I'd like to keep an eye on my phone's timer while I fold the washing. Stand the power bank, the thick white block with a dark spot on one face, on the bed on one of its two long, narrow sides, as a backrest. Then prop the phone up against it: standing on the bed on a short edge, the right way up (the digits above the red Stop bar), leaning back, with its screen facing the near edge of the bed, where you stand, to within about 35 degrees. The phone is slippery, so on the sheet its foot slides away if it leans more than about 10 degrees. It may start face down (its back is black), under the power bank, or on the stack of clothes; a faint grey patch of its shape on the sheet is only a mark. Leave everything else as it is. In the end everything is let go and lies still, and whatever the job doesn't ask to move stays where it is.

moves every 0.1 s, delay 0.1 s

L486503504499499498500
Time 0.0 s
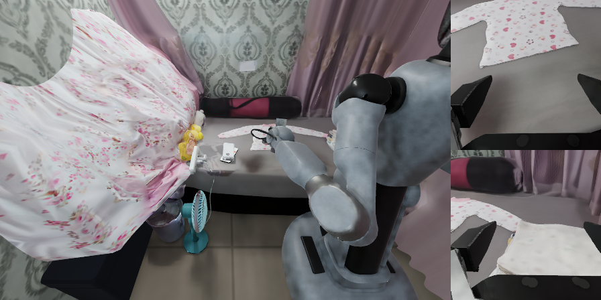C538 R699633478483527595598499517099e725609317 L567641447523561576596497473098e563590303

L472507507497498496500
L475506505498498498500
L475506505498498498500e477492508
L471507508497498496500e469490512
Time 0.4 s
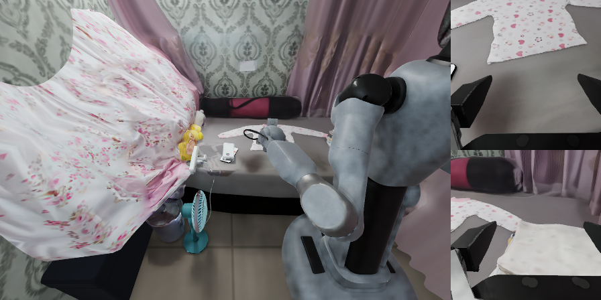C538 R699633478483527595598499517099e725609317 L557642450524562574597491475098e557590307

L465511507497498497500
L465511506497498497493
L464510508497497497493e473491515
L463510509497497497495e470487516
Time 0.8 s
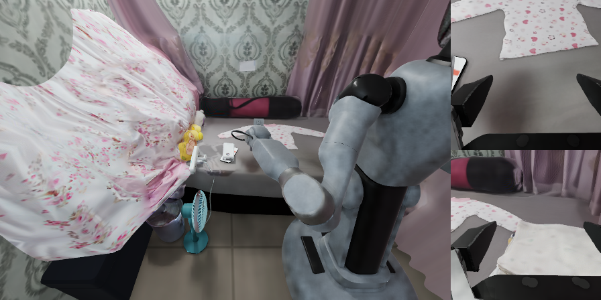C538 R699633478483527595598499517099e725609317 L545645454526563573597486478093e548588312

L463513506496497500500
L462513507496496501500
L464511509497496501500
L465512509497496503500e477485515
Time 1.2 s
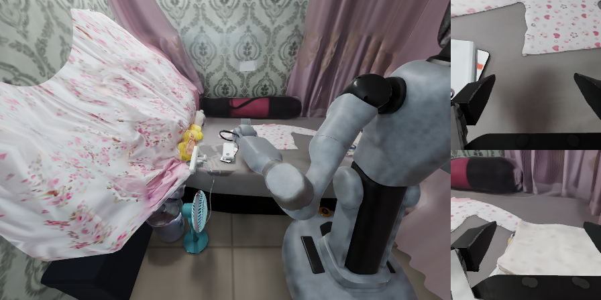C538 R699633478483527595598499517099e725609317 L531650457522567571598486483092e539585318

L466514508497496504500e476481515
L466515506497496505500
L466516506497495505500
L469512508497496505500e484491515
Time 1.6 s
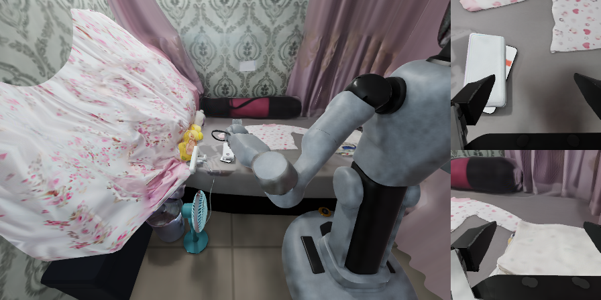C538 R699633478483527595598499517099e725609317 L516655461512571570599492491092e531581325

L474510507498497504500e484487514
L480509503498498503500
L484509501498498502500
L487506503498498502500
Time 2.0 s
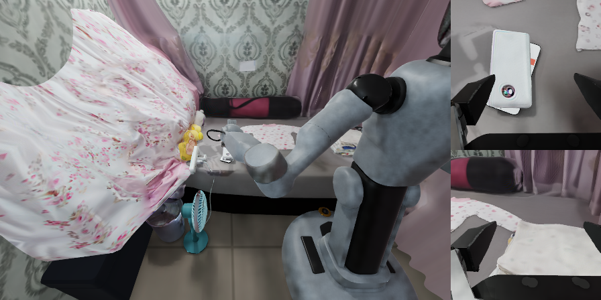C538 R699633478483527595598499517099e725609317 L508658463507573568600496494092e526578329

L489504503499499502500e491489508
L491503502499499502500e490487507
L492505500
L495505500
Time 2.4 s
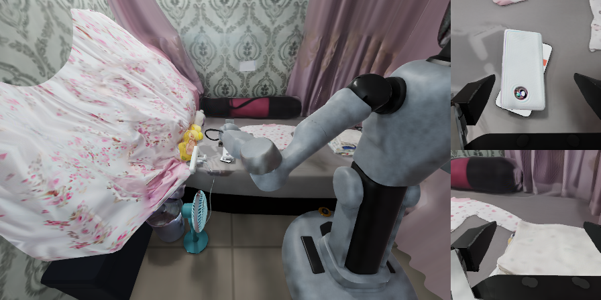C538 R699633478483527595598499517099e725609317 L505659464504574567600499495092e524575331

L494503501500499501500
L494502502e494491505
L494502502499500501500e493489506
L495503499
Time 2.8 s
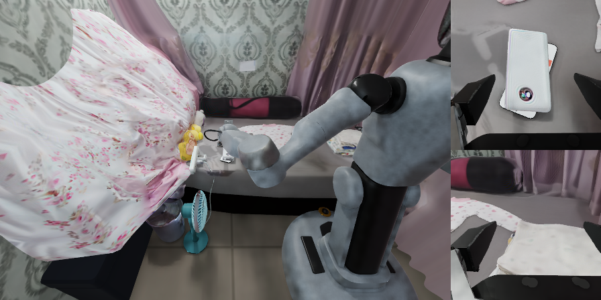C538 R699633478483527595598499517099e725609317 L503660465503574568600500496092e523574333

L498503498
L500502499
hold
hold
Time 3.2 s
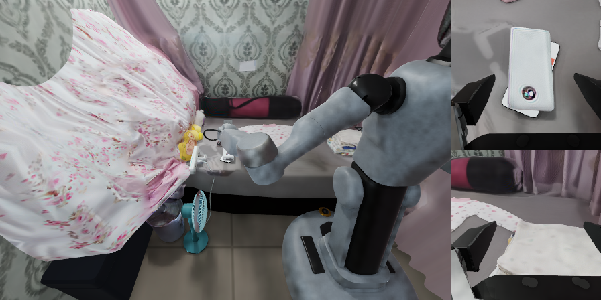C538 R699633478483527595598499517099e725609317 L502661465503574567600500496092e521573335

hold
L499511503
L498521507
L498524510500501500500
L497522510
L497516508
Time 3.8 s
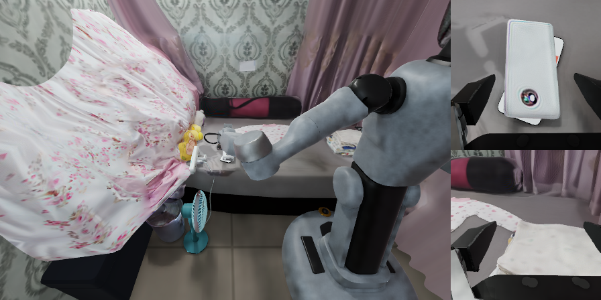C538 R699633478483527595598499517099e725609317 L502670468504575567600500494092e519575340

L498513507
L499510508
L499508507
L499507506501501500500
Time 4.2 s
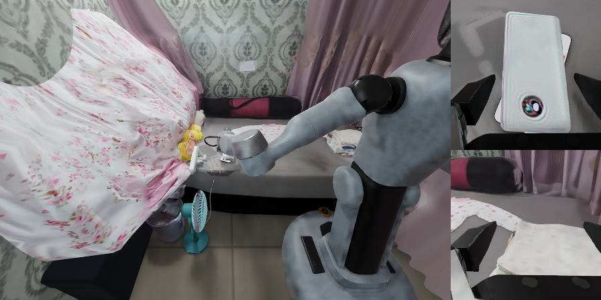C538 R699633478483527595598499517099e725609317 L502674470504575566600500495092e518576344

L499504504
L499504503
L500503505
L501503505
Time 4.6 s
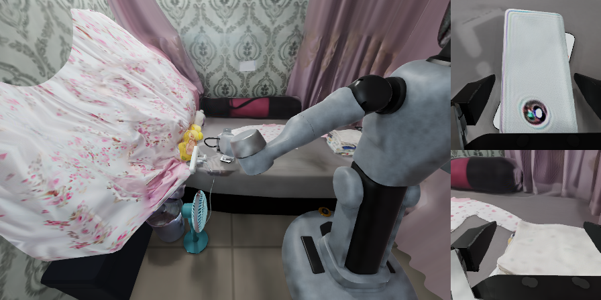C538 R699633478483527595598499517099e725609317 L502676472504574567600500494092e518577346

L500503505
L500502504
L499500503500500500460
L499499502500500500460
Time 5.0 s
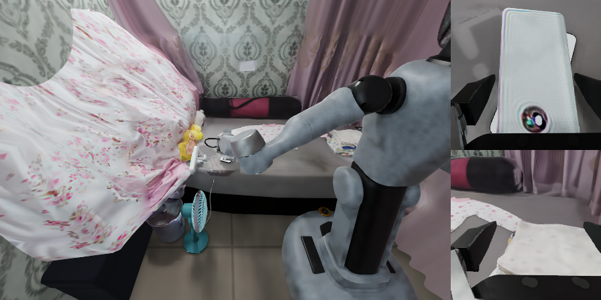C538 R699633478483527595598499517099e725609317 L502677473504574567600500494076e518578347

L500499501500500500460
L500500501500500500460
L500500501500500500460
L500500501500500500460
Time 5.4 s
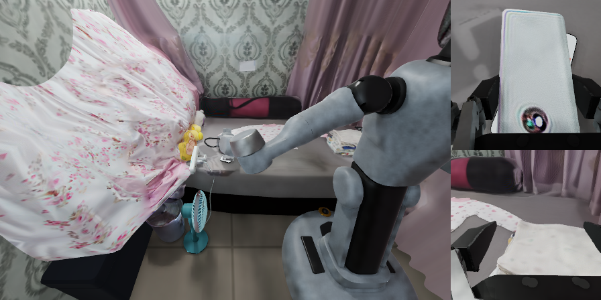C538 R699633478483527595598499517099e725609317 L502677473504574567600500494071e518577347

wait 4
L500487500
L501474500
Re513497502 L508465505503503503490
Re516496503 L515463507505505504490
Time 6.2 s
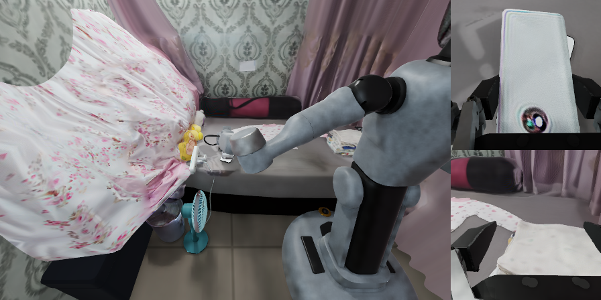C538 R700633478484527595599499517099e726609317 L502670473503575567600502493071e518575344

R498500500 L527472504506507506490
L533478504507509508490
L540483505508511508490
L539484506509512509490
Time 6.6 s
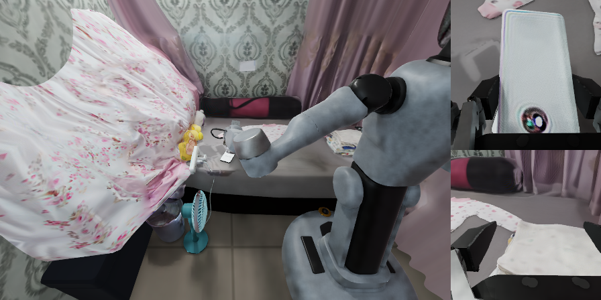C538 R699633478483527595598499517099e729608318 L513662474503569572597514482071e519573339

Re513497502 L529490504506508506490
Re512497502 L530492503506508506490
L533489504508510509490
L530491502506508506490
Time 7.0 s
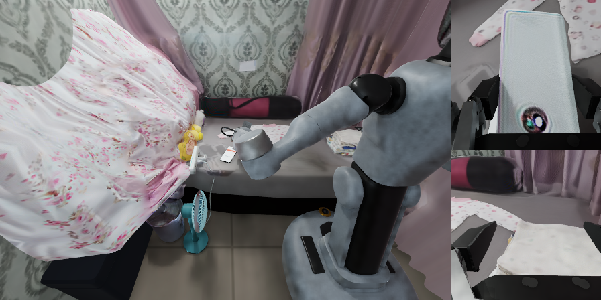C538 R699633478483527595598499517099e732608319 L526658475505563578591529470071e520572336

R487501500499496500471 L529490503506508506490
R473502499498491500471 L533489504507510509490
R477501499499492500479 L530491503505508506490
R476500500499492500495 L526491503506507505490e502503498
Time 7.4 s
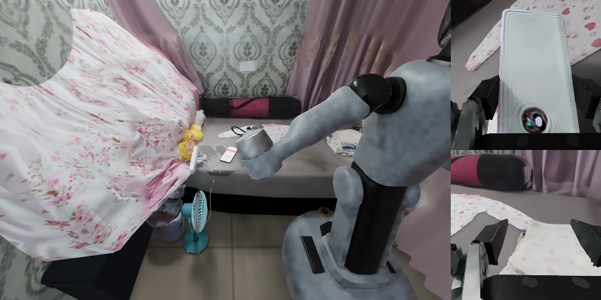C538 R692633478475529593597500526071e734609321 L536656475508558581584539463071e520571336

R468502500498489499500 L526490504507508507490e502503498
R467503500498489499500 L527491503506508506490
R468503500498489499500 L524490503507509506490
R465504499498489499500 L521491502508509507490
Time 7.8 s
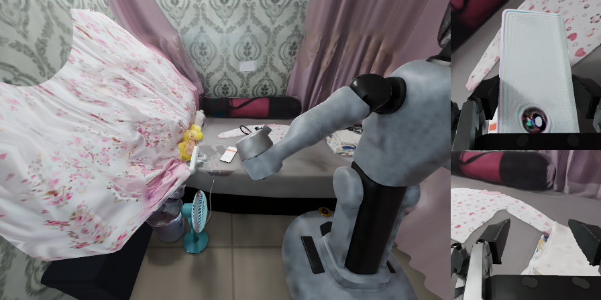C538 R678634478461531587591500541070e738611327 L544654476511552585575552458071e520571336

R466503500498489499500 L520495499507508506490
R465504499497488500500 L518496498507508506490
R465503500498488499500 L516496498507509507490
R466503500498488499500 L513497498507508506490
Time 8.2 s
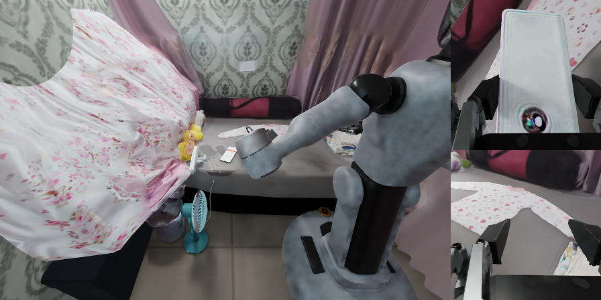C538 R663635478448534578583501555070e741615336 L551653475517545588563563455071e520571336

R465504499498488499500 L512498498507508506490
R465504500498488499500 L512498497507508507490
R466505499497489499500 L511497499508508507490
R467505500497488499500 L512497498508508506490
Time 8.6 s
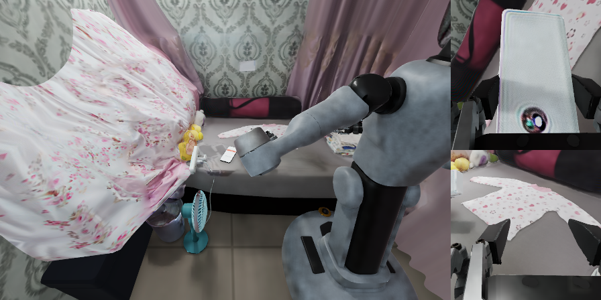C538 R649636477435537567572503569070e743619349 L556653473523539589550574455071e519571337

R465504499498487499500e508506539 L512497498508508507490
R470504500498489499500e508503537 L511497498507507506490
R470507496498487498500 L513497498508509507490
R467508495498485498500 L515497498509511509490
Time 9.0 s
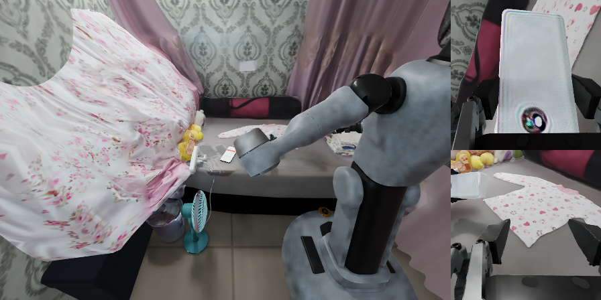C538 R634636476424539552558504581070e744622363 L562654471530532590536583458071e519572338

R480507498498490498500 L509497499506507505490
R483508497498489498500 L510497499507507505490
R478509493498485497500 L515496497510510509490
R477510494499483496500e507492546 L517497496510511510490
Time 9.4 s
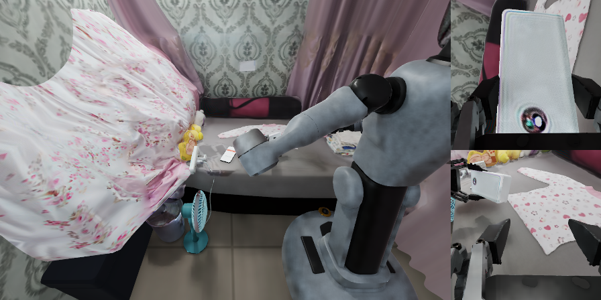C538 R622638472415542532538505593070e744621380 L568654469540526588518592465071e519574340

R478511493499483496500e505491547 L516498496510511509490
R479512493498483497500 L516497497511512509490
R479511493498484497500 L514498497510511509490
R487508498499491498500 L508497499506506505490
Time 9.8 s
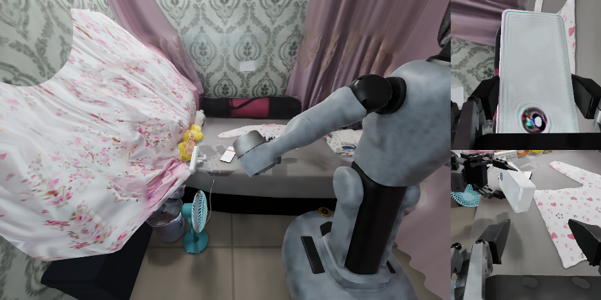C538 R613641469411545511515506599070e743619395 L574654467551521583500597475071e519576342

R490508499499493498500 L507497499505505504490
R490508496499491498500e497492525 L509496499507506505490
R490506498499492498500e497491525 L508497500506506505490
R494507499499494498500 L506497501504504503490
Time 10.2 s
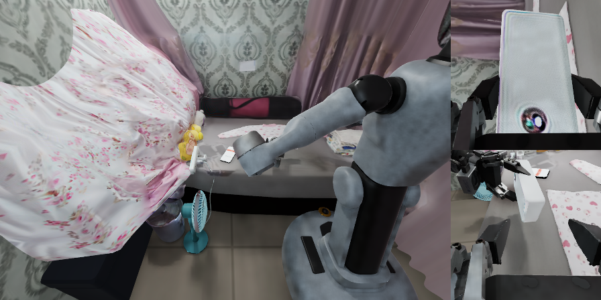C538 R608642467412547500504507600070e740617404 L577654466556519581492598482071e519577343

R494506499499495499500 L505496501504503503490
R496505500500496499500 L505496500504503502490
R497504500500497499500 L504496501503503501490
R497504500500497498500 L504496501503502502490
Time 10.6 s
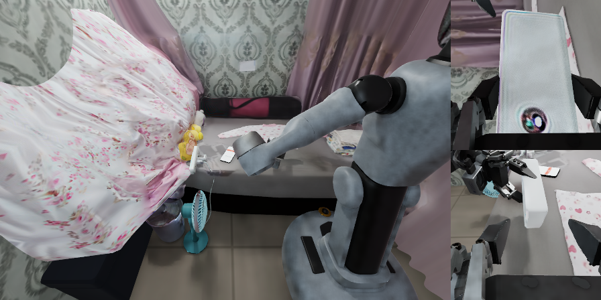C538 R606643466412547494497508600070e738616409 L579654465559519579488598486071e519578344

R497505500500497498500 L504496501503502502490
R497505500499497499500 L505495500503503501490
R499505500 L504495501503502501490
R501503502e503495506 L502496502
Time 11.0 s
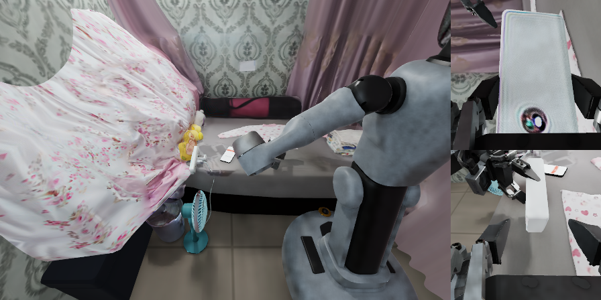C538 R604644465413548489493509599070e736615412 L580654465561518577484598490071e519578345

R502502501e505495504 L501496502
R503503502 L501496502
R502503501 L501496501
R502502502 L501497501
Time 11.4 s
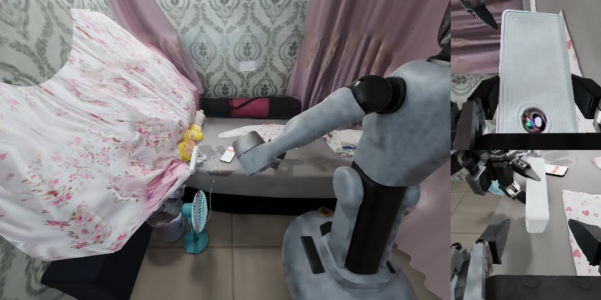C538 R604644465413548489493509599070e737614413 L580654465561518577484598490071e519578345

R502502501 L501498501
R501502500 L501498501
R501501500
hold
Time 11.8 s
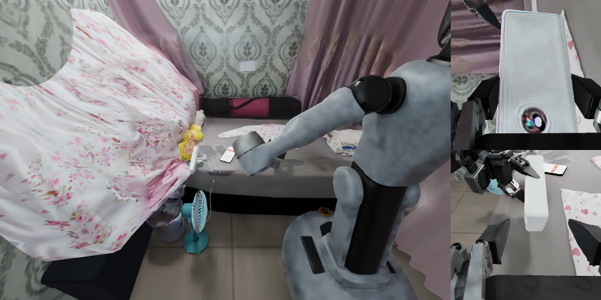C538 R604645465413548490493509599070e736614413 L580653465561517578484598491071e519578345

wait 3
R489506499
R478513497
R472516494
R475516495
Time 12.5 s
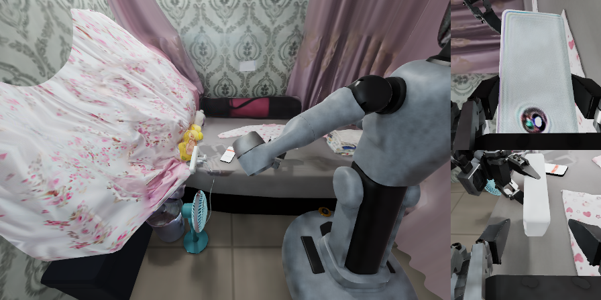C538 R597648465413548490493509599070e732616414 L580653465561517578484598491071e519578345

R482513497
R485511498
R487509499
R487508498e494498507
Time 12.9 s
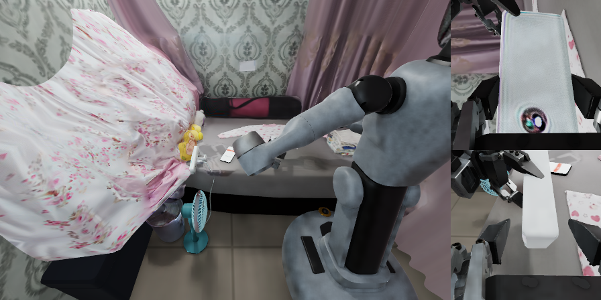C538 R590652464413548490493509599070e727617415 L580653465561517578484598491071e519578345

R490507498e496497507
R494505499
R494503499
R493502500
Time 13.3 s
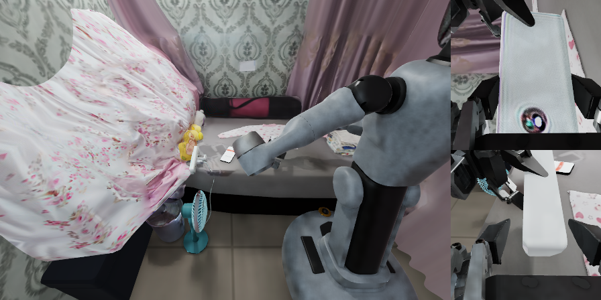C538 R587655463413548490493509599070e725617416 L580653465561517578484598491071e519578345

R493503499
R493504500
R495503500e499495508
R497501500501499500460e502495507
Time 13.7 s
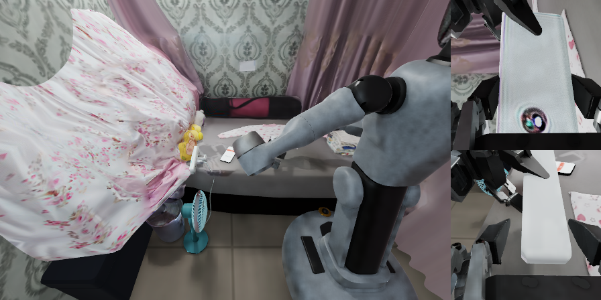C538 R584656463413548490493509599065e723617417 L580653465561517578484598491071e519578345

R500501500501499499460
R501501500500500499460
R500500500500500500460
R500500500500500500466
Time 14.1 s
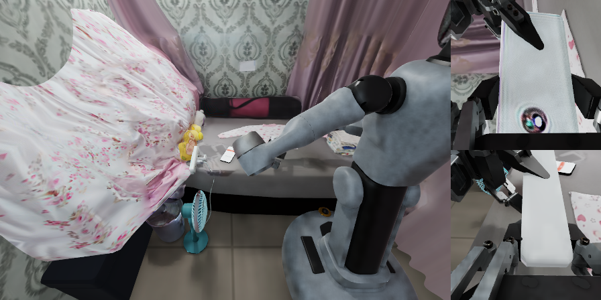C538 R584656463413548490493509599035e724616418 L580653465561517578484598491071e519578345

R500500500500500500466
R500500500500500500466
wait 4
L500500500500500500528
L500500500500500500528
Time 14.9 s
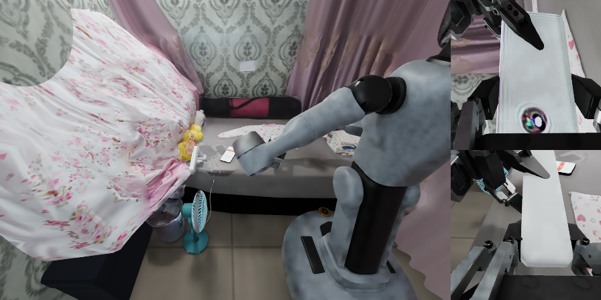C538 R584656463413549490493508599035e724616418 L581653465561517578484598491073e519578345

L500501499500500500524
R499497500 L499504498499500500508
R498497500 L499504498
R498497500 L500503498
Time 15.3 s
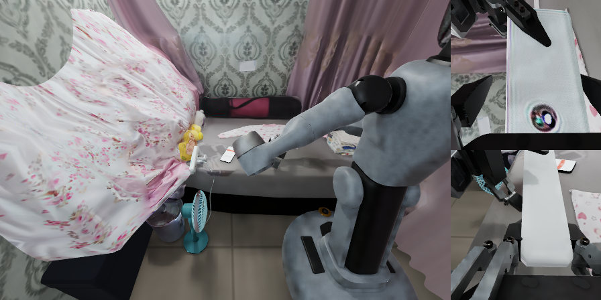C538 R585657463413549490493509599035e724616418 L580653466561517578484598491097e519578345

R499497500 L500502498
R499497500 L500502499
R499498500 L491499488
L483496477
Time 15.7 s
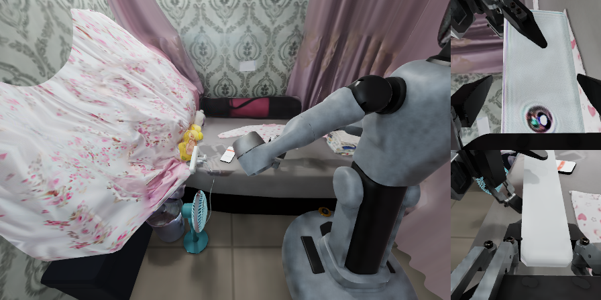C538 R585656463413549490493509599034e724616418 L578652462561516578485598491097e518574345

R503502501501501499490 L478496473
R506505501502501497490 L477496473499501501500
R508507500501501497490e508495504 L480498480
R507506500501501497490e509494504 L477503485500502504500
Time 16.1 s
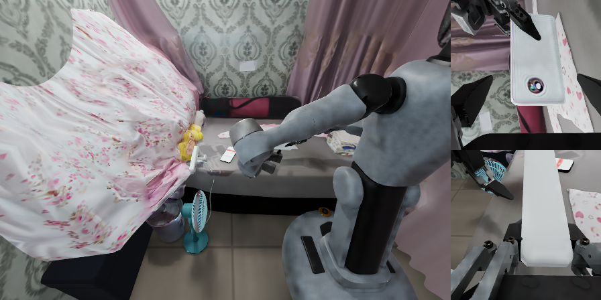C538 R587658463414551492495507600034e725616418 L570651453562518577484598491097e515565344

R507506501502501497490 L471506485501503505500
R505505500 L474507489500503505500
R506506500501500497490 L474512495500504507500
R507507500502501497490 L471515500501506508500
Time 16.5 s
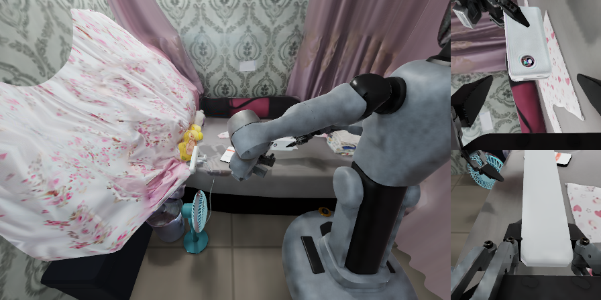C538 R589659464416554494496505600034e728614419 L560655449564522573475597493097e514562347

R506506501502501497490 L468516502501505509500
R507508499501501497490e507495503 L467517503501506510500
R507509500501501497490e507495503 L467517504500507511500
R507508501501501497490 L469514506500505510500
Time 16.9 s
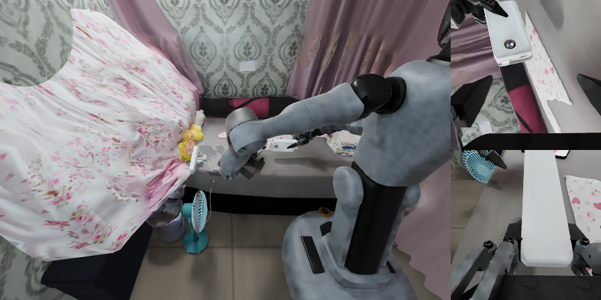C538 R591662464418557496498504600034e730614419 L547662449567531567462592496097e512563352

R507508501502501497490 L471510507501506512500
R508511501502501497490 L471509507500508515500
R508513500502501497490 L471503510500508517490
R508514499501501497490 L475501509500508517490
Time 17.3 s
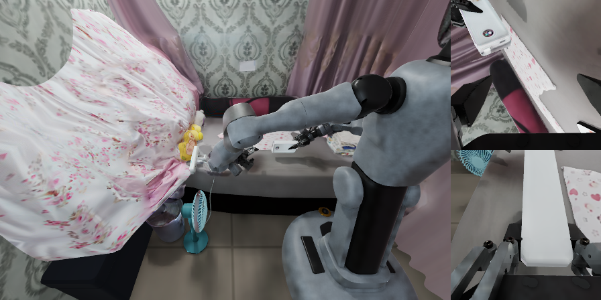C538 R593665465420559499499501600034e731613419 L537664452566543561445584500095e511560358

R506513499501501497490 L479500507499509516493e494472526
R505513500501501497490e503497503 L479500507499509517500
R504512500e503496503 L479500508499508517500
R504511501 L481499508499508516500
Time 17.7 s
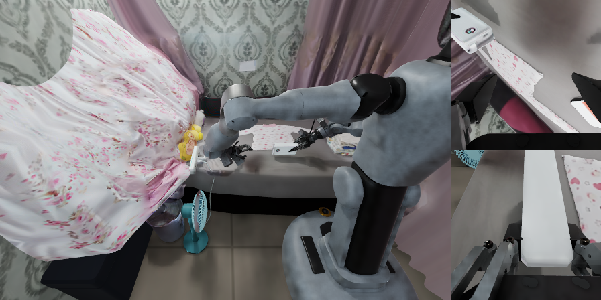C538 R594669464421562500500500600034e732613419 L528665454560561552426567507088e509553363

R503511501 L481497509500508516500
R503511501 L481496511500508516500
R502511500 L481497510500508515500
R501510500 L482497510500508515500
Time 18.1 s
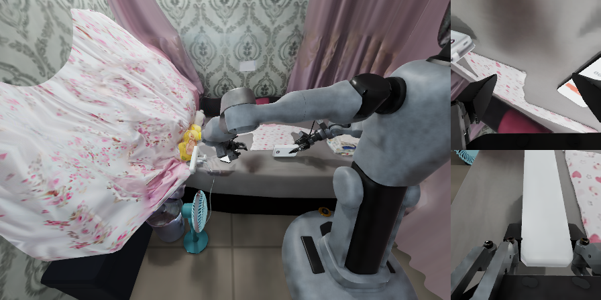C538 R595672465421562500500500600034e732613419 L519665457550575544414548517088e510553360

R501509499 L481498509500508516500
R501508500 L482497510500508516500
R501507500 L482498509499508516500
R501506500 L484497508500508515500
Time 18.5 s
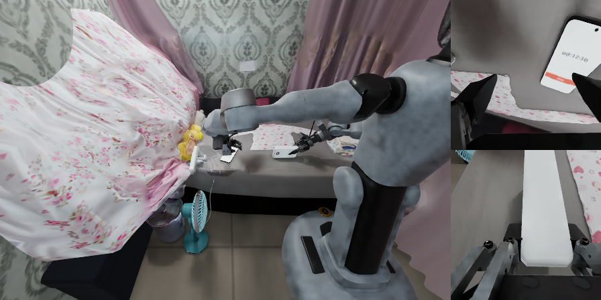C538 R595674465421562500500500600034e731613419 L510665460534586538407526526088e510553360

R501505499 L492497507500505509500
R501504499e501497504 L494498505500504507500
R501504500e501496504 L491500505500505508500
R502504501 L493498506500505508500
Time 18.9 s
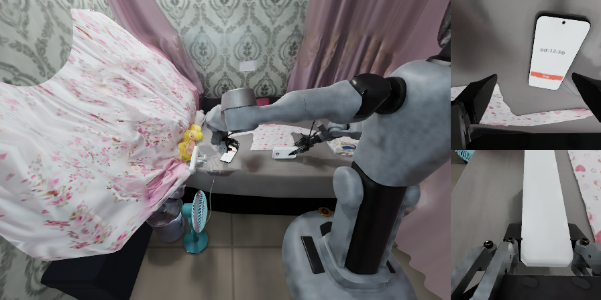C538 R595675464421562500500500600034e731613419 L504665462524590535407511534088e509553361

R502503502 L494498505500504506500
R502503501 L496499504500503504500
R502503501 L496500503500503505500
R502503500 L495499504500502505500
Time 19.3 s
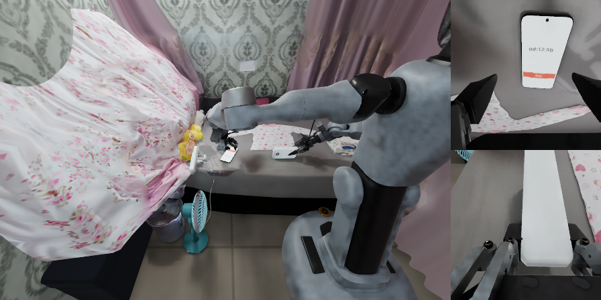C538 R595675465421562500500500600034e731613420 L502664463519592534407505537088e509553362

R502503500 L497498504500502504500
R501503500 L496499503499503504500
R501503500 L499499503500502503500
R501503500 L501499502
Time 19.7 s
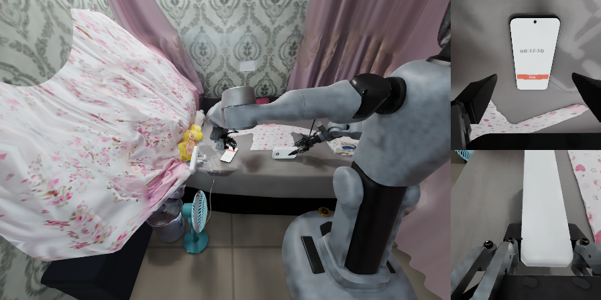C538 R595675465421562500500500600034e731613420 L500664464514593534408500539088e509552362

R501503500
R501503500
R501503500
R501502500
R501502500
R501502500
R501502500
R501502500
R501502500
R501502500
R501502500
R501502500
R501502500500500499540 L500509503
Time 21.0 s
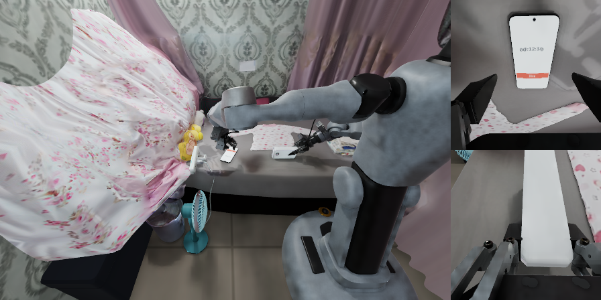C538 R595675465421562500500500600034e731613420 L501664464514593534408500539088e509552364

R501502500500500499540 L501518506
R500500499500500500540 L501524506
R498496499500500501540 L500526505
R504487499500499501526 L500525504
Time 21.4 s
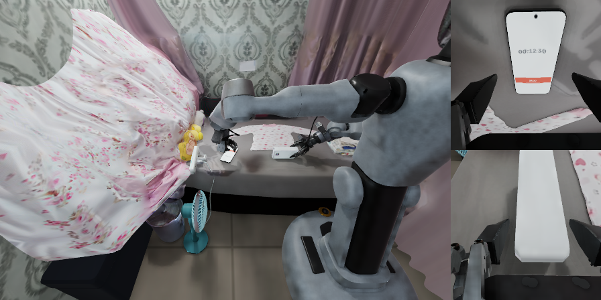C538 R595677465422563501501500600083e732612420 L502672468515593535408500539088e509549372

R510478500500500501515 L499523504
R514471502 L499518503
R514468500 L498514501
R508478500 L498508500
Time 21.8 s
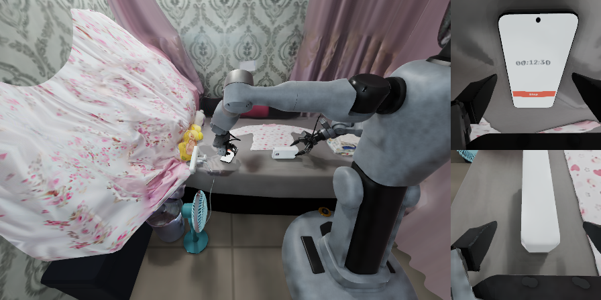C538 R601667465422562501501500600098e738610419 L502680469515593534408500539088e509547382

R507481501 L499505500
R508481499e512490505 L499503501
R509480502e512488505 L500503501
R506486500 L499502501
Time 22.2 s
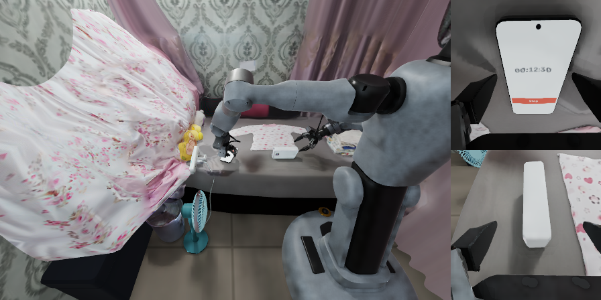C538 R605661465422562501501500600098e742607420 L502682469514593534408500539088e509547384

R504490498
R504490499
R504490501
R503491501
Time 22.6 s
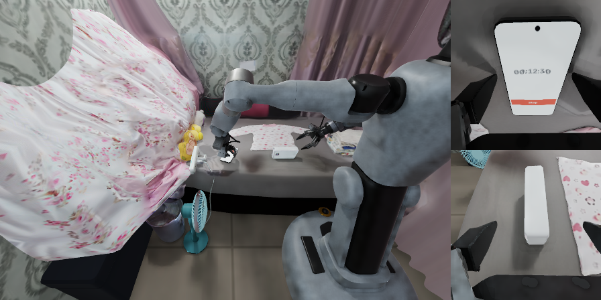C538 R607658465422562501501500600098e745604421 L502682469514593534408500539088e509547385

R502492500e505491506
R502492500e506490507
R503493500
R502494499
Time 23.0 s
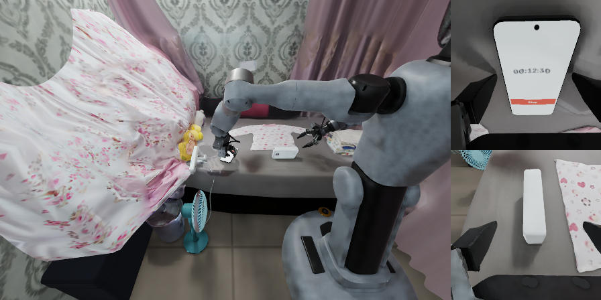C538 R608655465422562501501500600098e746602421 L502682469514593534408500539088e509547385

R501496499 L501500500500501500460
R500498499 L501500500500501500460
R499498500 L500500500499500500460
L499501500500500500460
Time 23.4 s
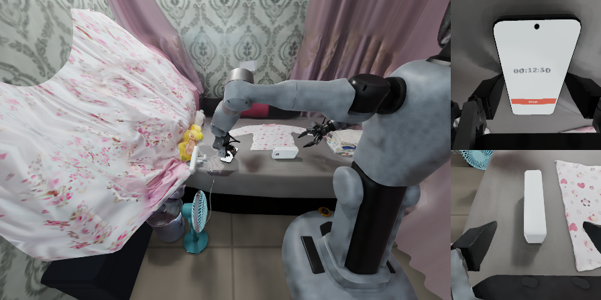C538 R608655465422562501501500600098e747602422 L502682469515593534408500540070e509547385

L499501500500500500460
L500501499500500500460
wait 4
L500490499
L500479499
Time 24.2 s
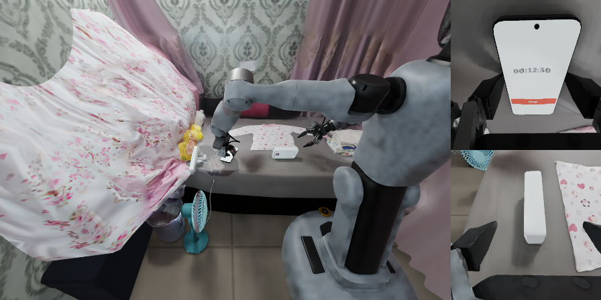C538 R608655465422562501501500600098e747602422 L502681468514594532409500540070e509547383

L505472504501497497490
L510471508503496494490
L513477505503494491490
L513483502503491489490
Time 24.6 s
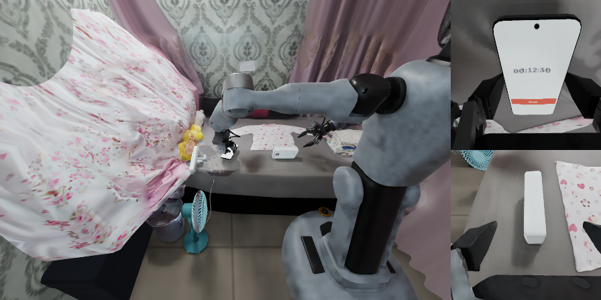C538 R608655465422562501501500600098e747602422 L504672467518592534406506534070e509549373

L515487501503489487490
L516490501503487486490
L517492500503487486490
L517492499503488487490
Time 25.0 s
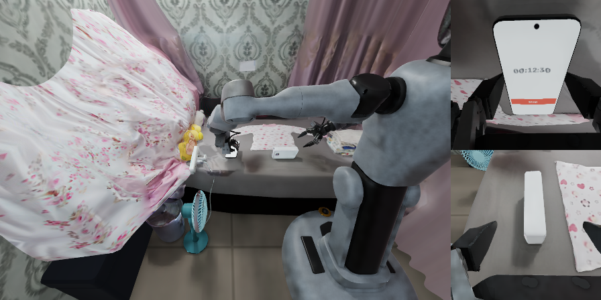C538 R608655465422562501501500600098e747602422 L510669466529587541404524517070e509551366

L516492499503488487490
L516492500504488486490
L516492499503488486490
L516492499503487486490
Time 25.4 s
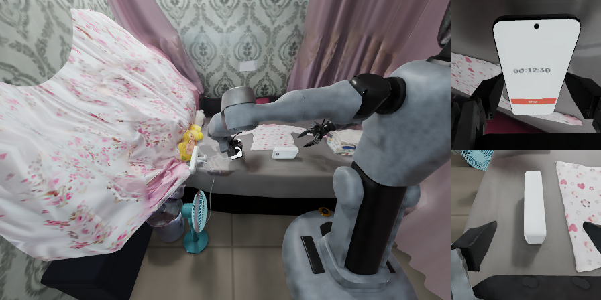C538 R608655465422562501501500600098e747602422 L517667464537578551410544499070e510554358

L517491500504487486490
L517491499503488486490
L517491500503488486490
L517491501504488486490
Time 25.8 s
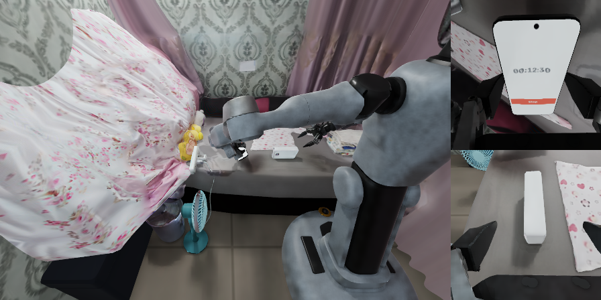C538 R608655465422562501501500600098e747602422 L522665462541569559421559486070e512557351

L517492499504488486490e505505484
L516491499503488486490e505505484
L517492498503488486490
L517492498503487486490
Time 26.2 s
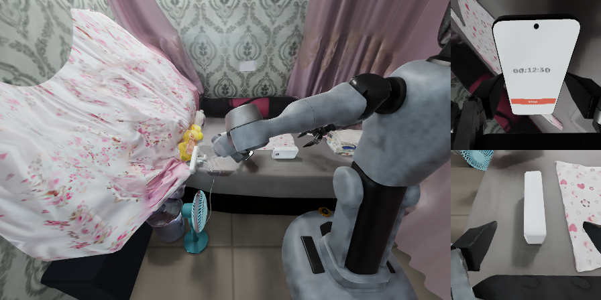C538 R608655465422562501501500600098e747602422 L528664460542559569438574474070e514560344

L517490500503487486490
L517489501504488486490
L517490501504488487490
L516491500504487487490
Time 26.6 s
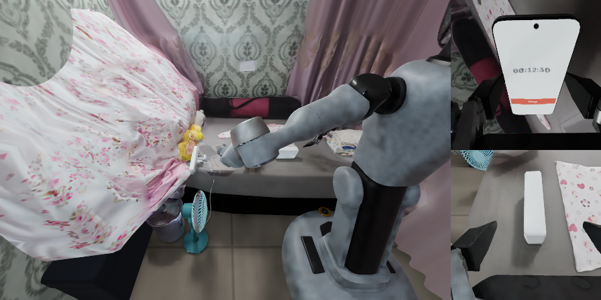C538 R608655465422562501501500600098e747602422 L534662458539549578460585467070e519564335

L517489500504488486490
L516490500504488486490
L515489501504487486490
L516490500503487486490
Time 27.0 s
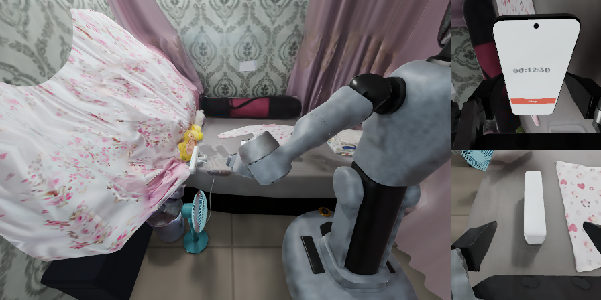C538 R608655465422562501501500600098e747602422 L540660456532539587484592464070e525569327

L517489500504488486490
L517489500504488486490
L515489500504487486490
L515489500504487486490
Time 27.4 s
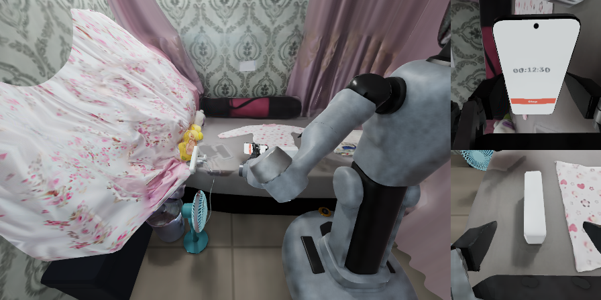C538 R608655465422562501501500600098e747602422 L547658454520530593513594467070e534575318

L516490500503487486490
L516490500503488486490
L517488501502489485490
L517489502501489485490
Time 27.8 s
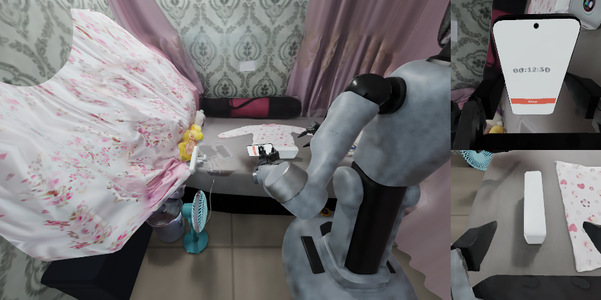C538 R608655465422562501501500600098e747602422 L554656453509526596538588472070e542580312

L519489503500491485490
L520489503499492484490
L520489504498492484490
L521490504498492483490
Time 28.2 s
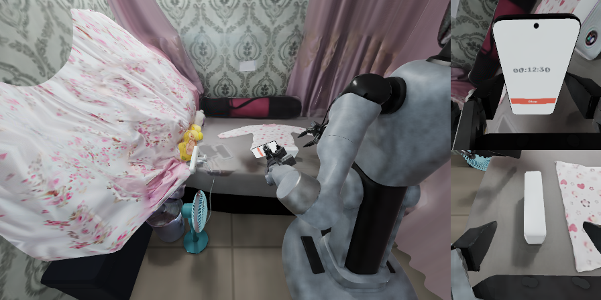C538 R608655465422562501501500600098e747602422 L561655452504529596558577474070e547582308

L521489504498492483490
L520489504498493483490
L519489504498494485490
L515490504499494488490
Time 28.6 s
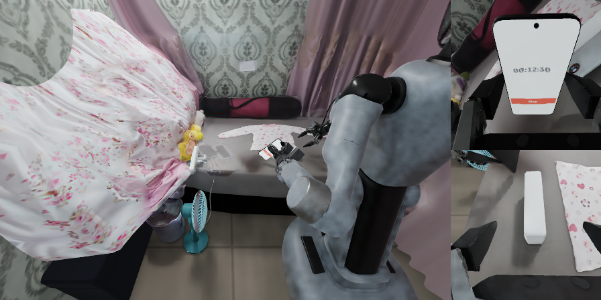C538 R608655465422562501501500600098e747602422 L570653452502534594579558478070e553584305

L513491504500495490490
L507493504500497494490
L504493504500498495490
L504494504500497495490
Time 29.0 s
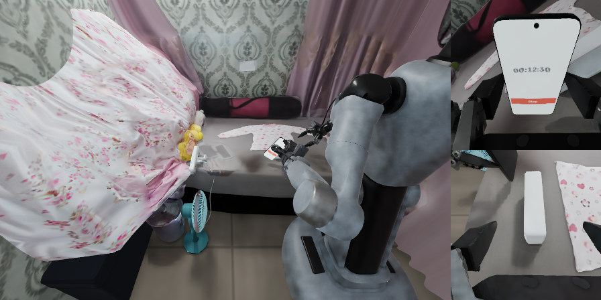C538 R608655465422562501501500600098e747602422 L573652452501535594584550480070e555585304

L505494503500497495490
L505494503500497495490
L504494503500497496490
L505494504500498495490
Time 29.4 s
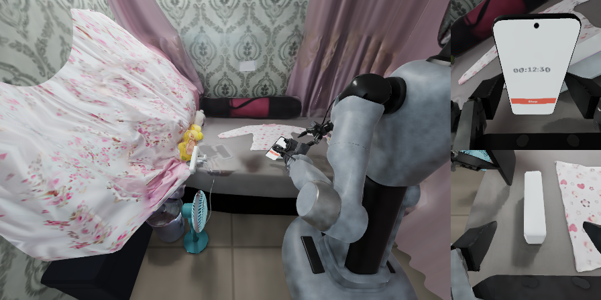C538 R608655465422562501501500600098e747602422 L575651452500537593588544482070e557586304

L504494504501498496490
L501495504
L499496503
L498496503
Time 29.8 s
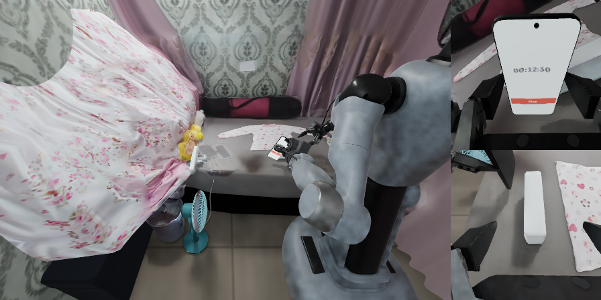C538 R608655465422562501501500600098e747602422 L577651452500537593590540483070e558586303

L498496503
L498496503
L498497502
L499498501
hold
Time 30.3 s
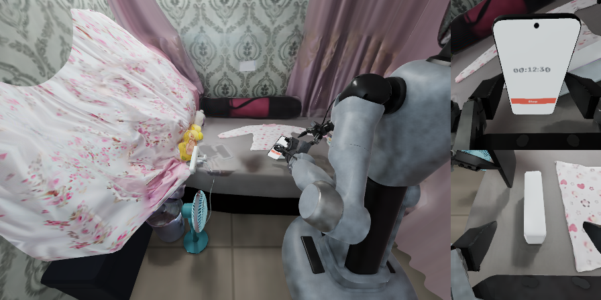C538 R608655465422562501501500600098e747602422 L577650453500537593590541484070e559587303

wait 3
L508498500498497493490
L517497500496494485490
L523494501496494483490
L522494501497493483490
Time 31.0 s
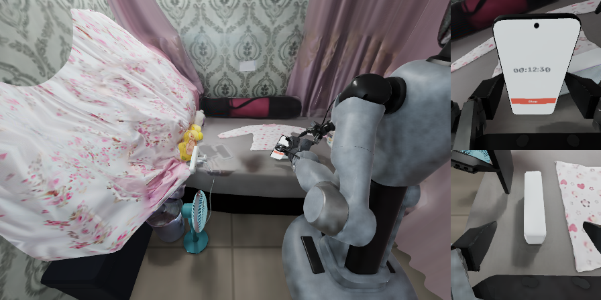C538 R608655465422562501501500600098e747602422 L581650453499541591596525490070e563589302

L521496501497493484490
L519499501497494486490
L514503504498496490490
L510507505499498493490
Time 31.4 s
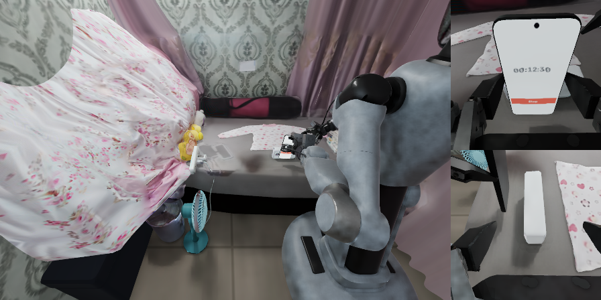C538 R608655465422562501501500600098e747602422 L589649454500545589600504498070e569593302

L506509504499498495490e494507507
L503510502e490505507
L502508502
L502508501
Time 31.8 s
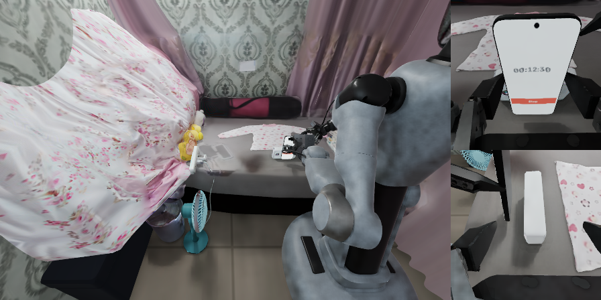C538 R608655465422562501501500600098e747602422 L590652455500545589600500500070e569596304

L502507501
L501507502
L500507502e492503505
L501506501e491501505
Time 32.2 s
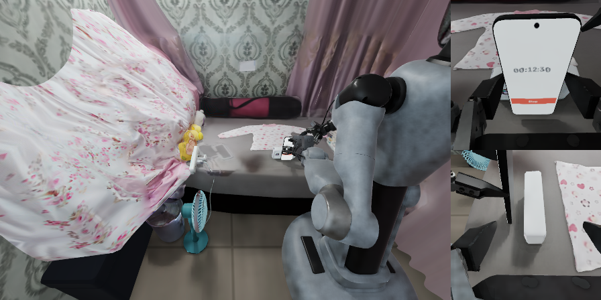C538 R608655465422562501501500600098e747602422 L590655456500545589600500500070e569597306

L502504500
L501502500
hold
hold
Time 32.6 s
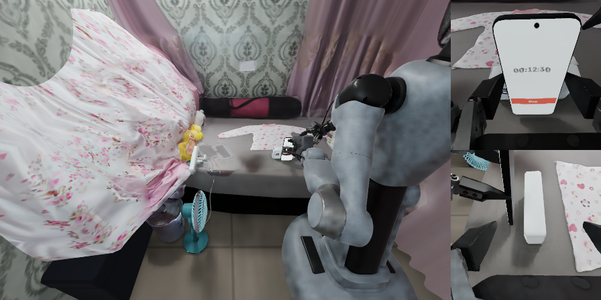C538 R608655465422562501501500600098e747602422 L590655456500545589600500500070e567598307

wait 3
L500503504
L500505507
L501504505
L501504503
L501505503500499499490
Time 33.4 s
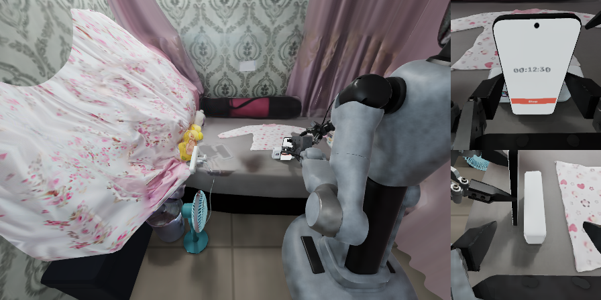C538 R608655465422562501501500600098e747602422 L590657459500545589600500500070e567600308

L501505504
L501505503
L500504503e496504505
L501505503e496504505
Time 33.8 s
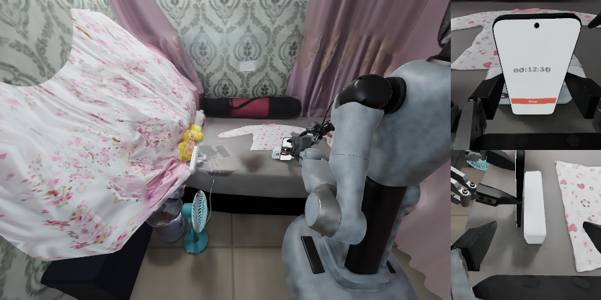C538 R608655465422562501501500600098e747602422 L590658460500545589600500500070e567602310

L501503502
hold
hold
hold
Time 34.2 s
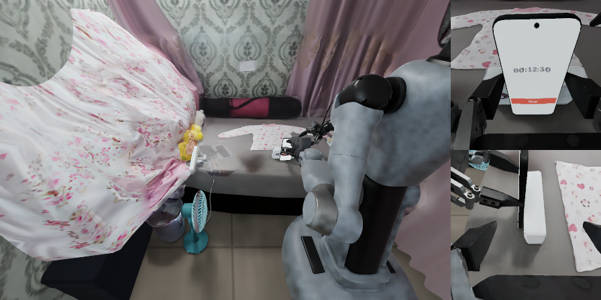C538 R608655465422562501501500600098e747602422 L590659461500545589600500500070e567603310

L500501500500499500529
L500501500500500500529
L500501499499500500525
L500501499499500501509
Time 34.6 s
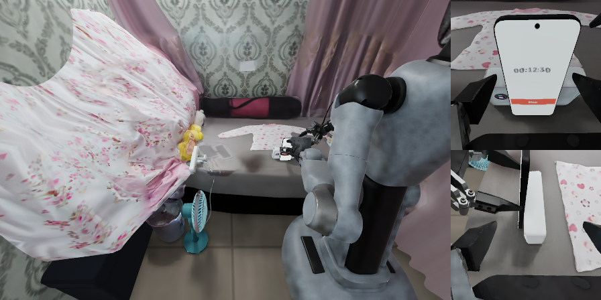C538 R608655465422562501501500600098e747602422 L590659461500545589600500500096e567603311

hold
hold
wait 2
L500495489
L500489478
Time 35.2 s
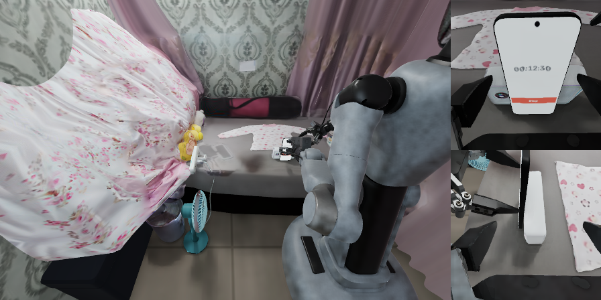C538 R608655465422562501501500600098e747602422 L590658458499545589600500501097e567599308

L500487474
L500487477
L499490481
L499493487
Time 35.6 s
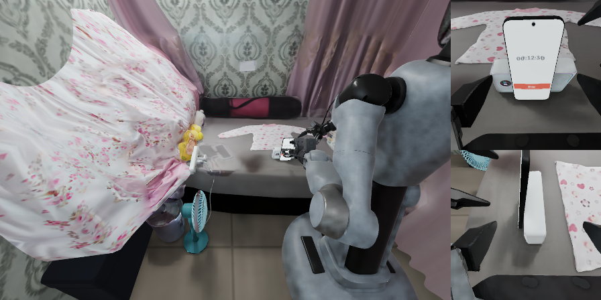C538 R608655465422562501501500600098e747602422 L591653450499545589600500501097e566591303

L499494489
L500495490
L500496491
L499496493
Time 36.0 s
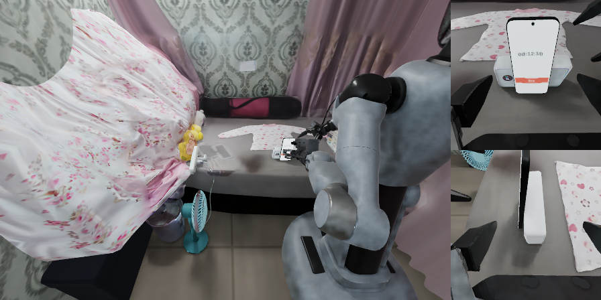C538 R608655465422562501501500600098e747602422 L591652446499545589600500501097e565586300

L499497494
L499497495
L499497495
L500497494
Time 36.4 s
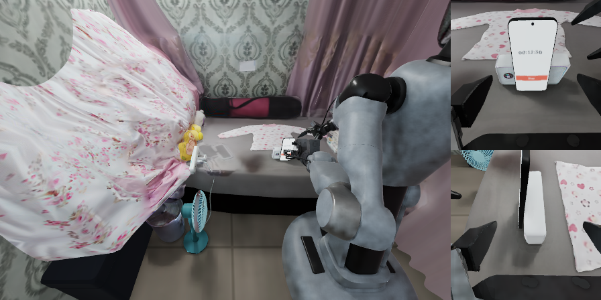C538 R608655465422562501501500600098e747602422 L590650443499545589600500501097e565583298

L500498496
L500500498
hold
hold
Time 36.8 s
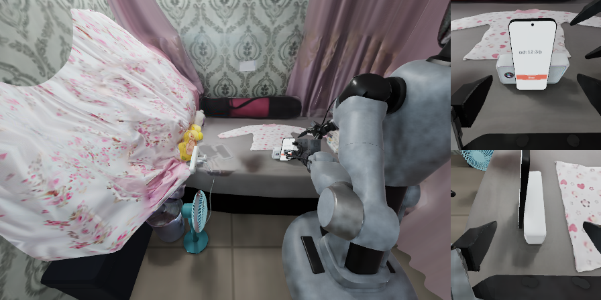C538 R608655465422562501501500600098e747602422 L591650443499545589600500501097e565581298

hold
hold
hold
hold
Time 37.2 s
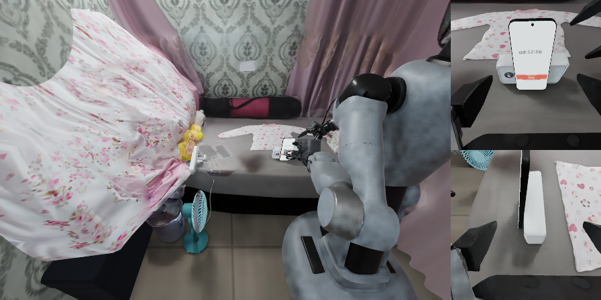C538 R608655465422562501501500600098e747602422 L591650443499545589600500501097e565581298

hold
hold
hold
hold
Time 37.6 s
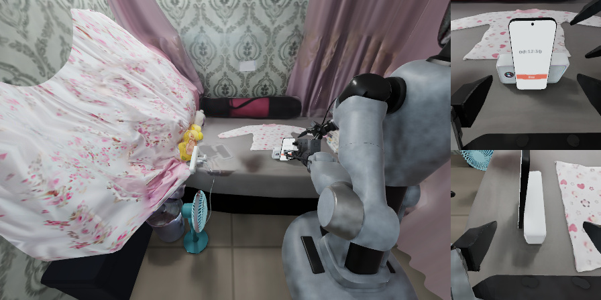C538 R608655465422562501501500600098e747602422 L590650443499545589600500501097e565581298

hold
hold
hold
hold
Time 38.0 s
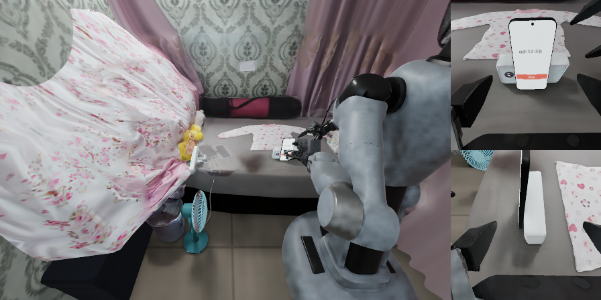C538 R608655465422562501501500600098e747602422 L590650443499545589600500501097e565581298

done
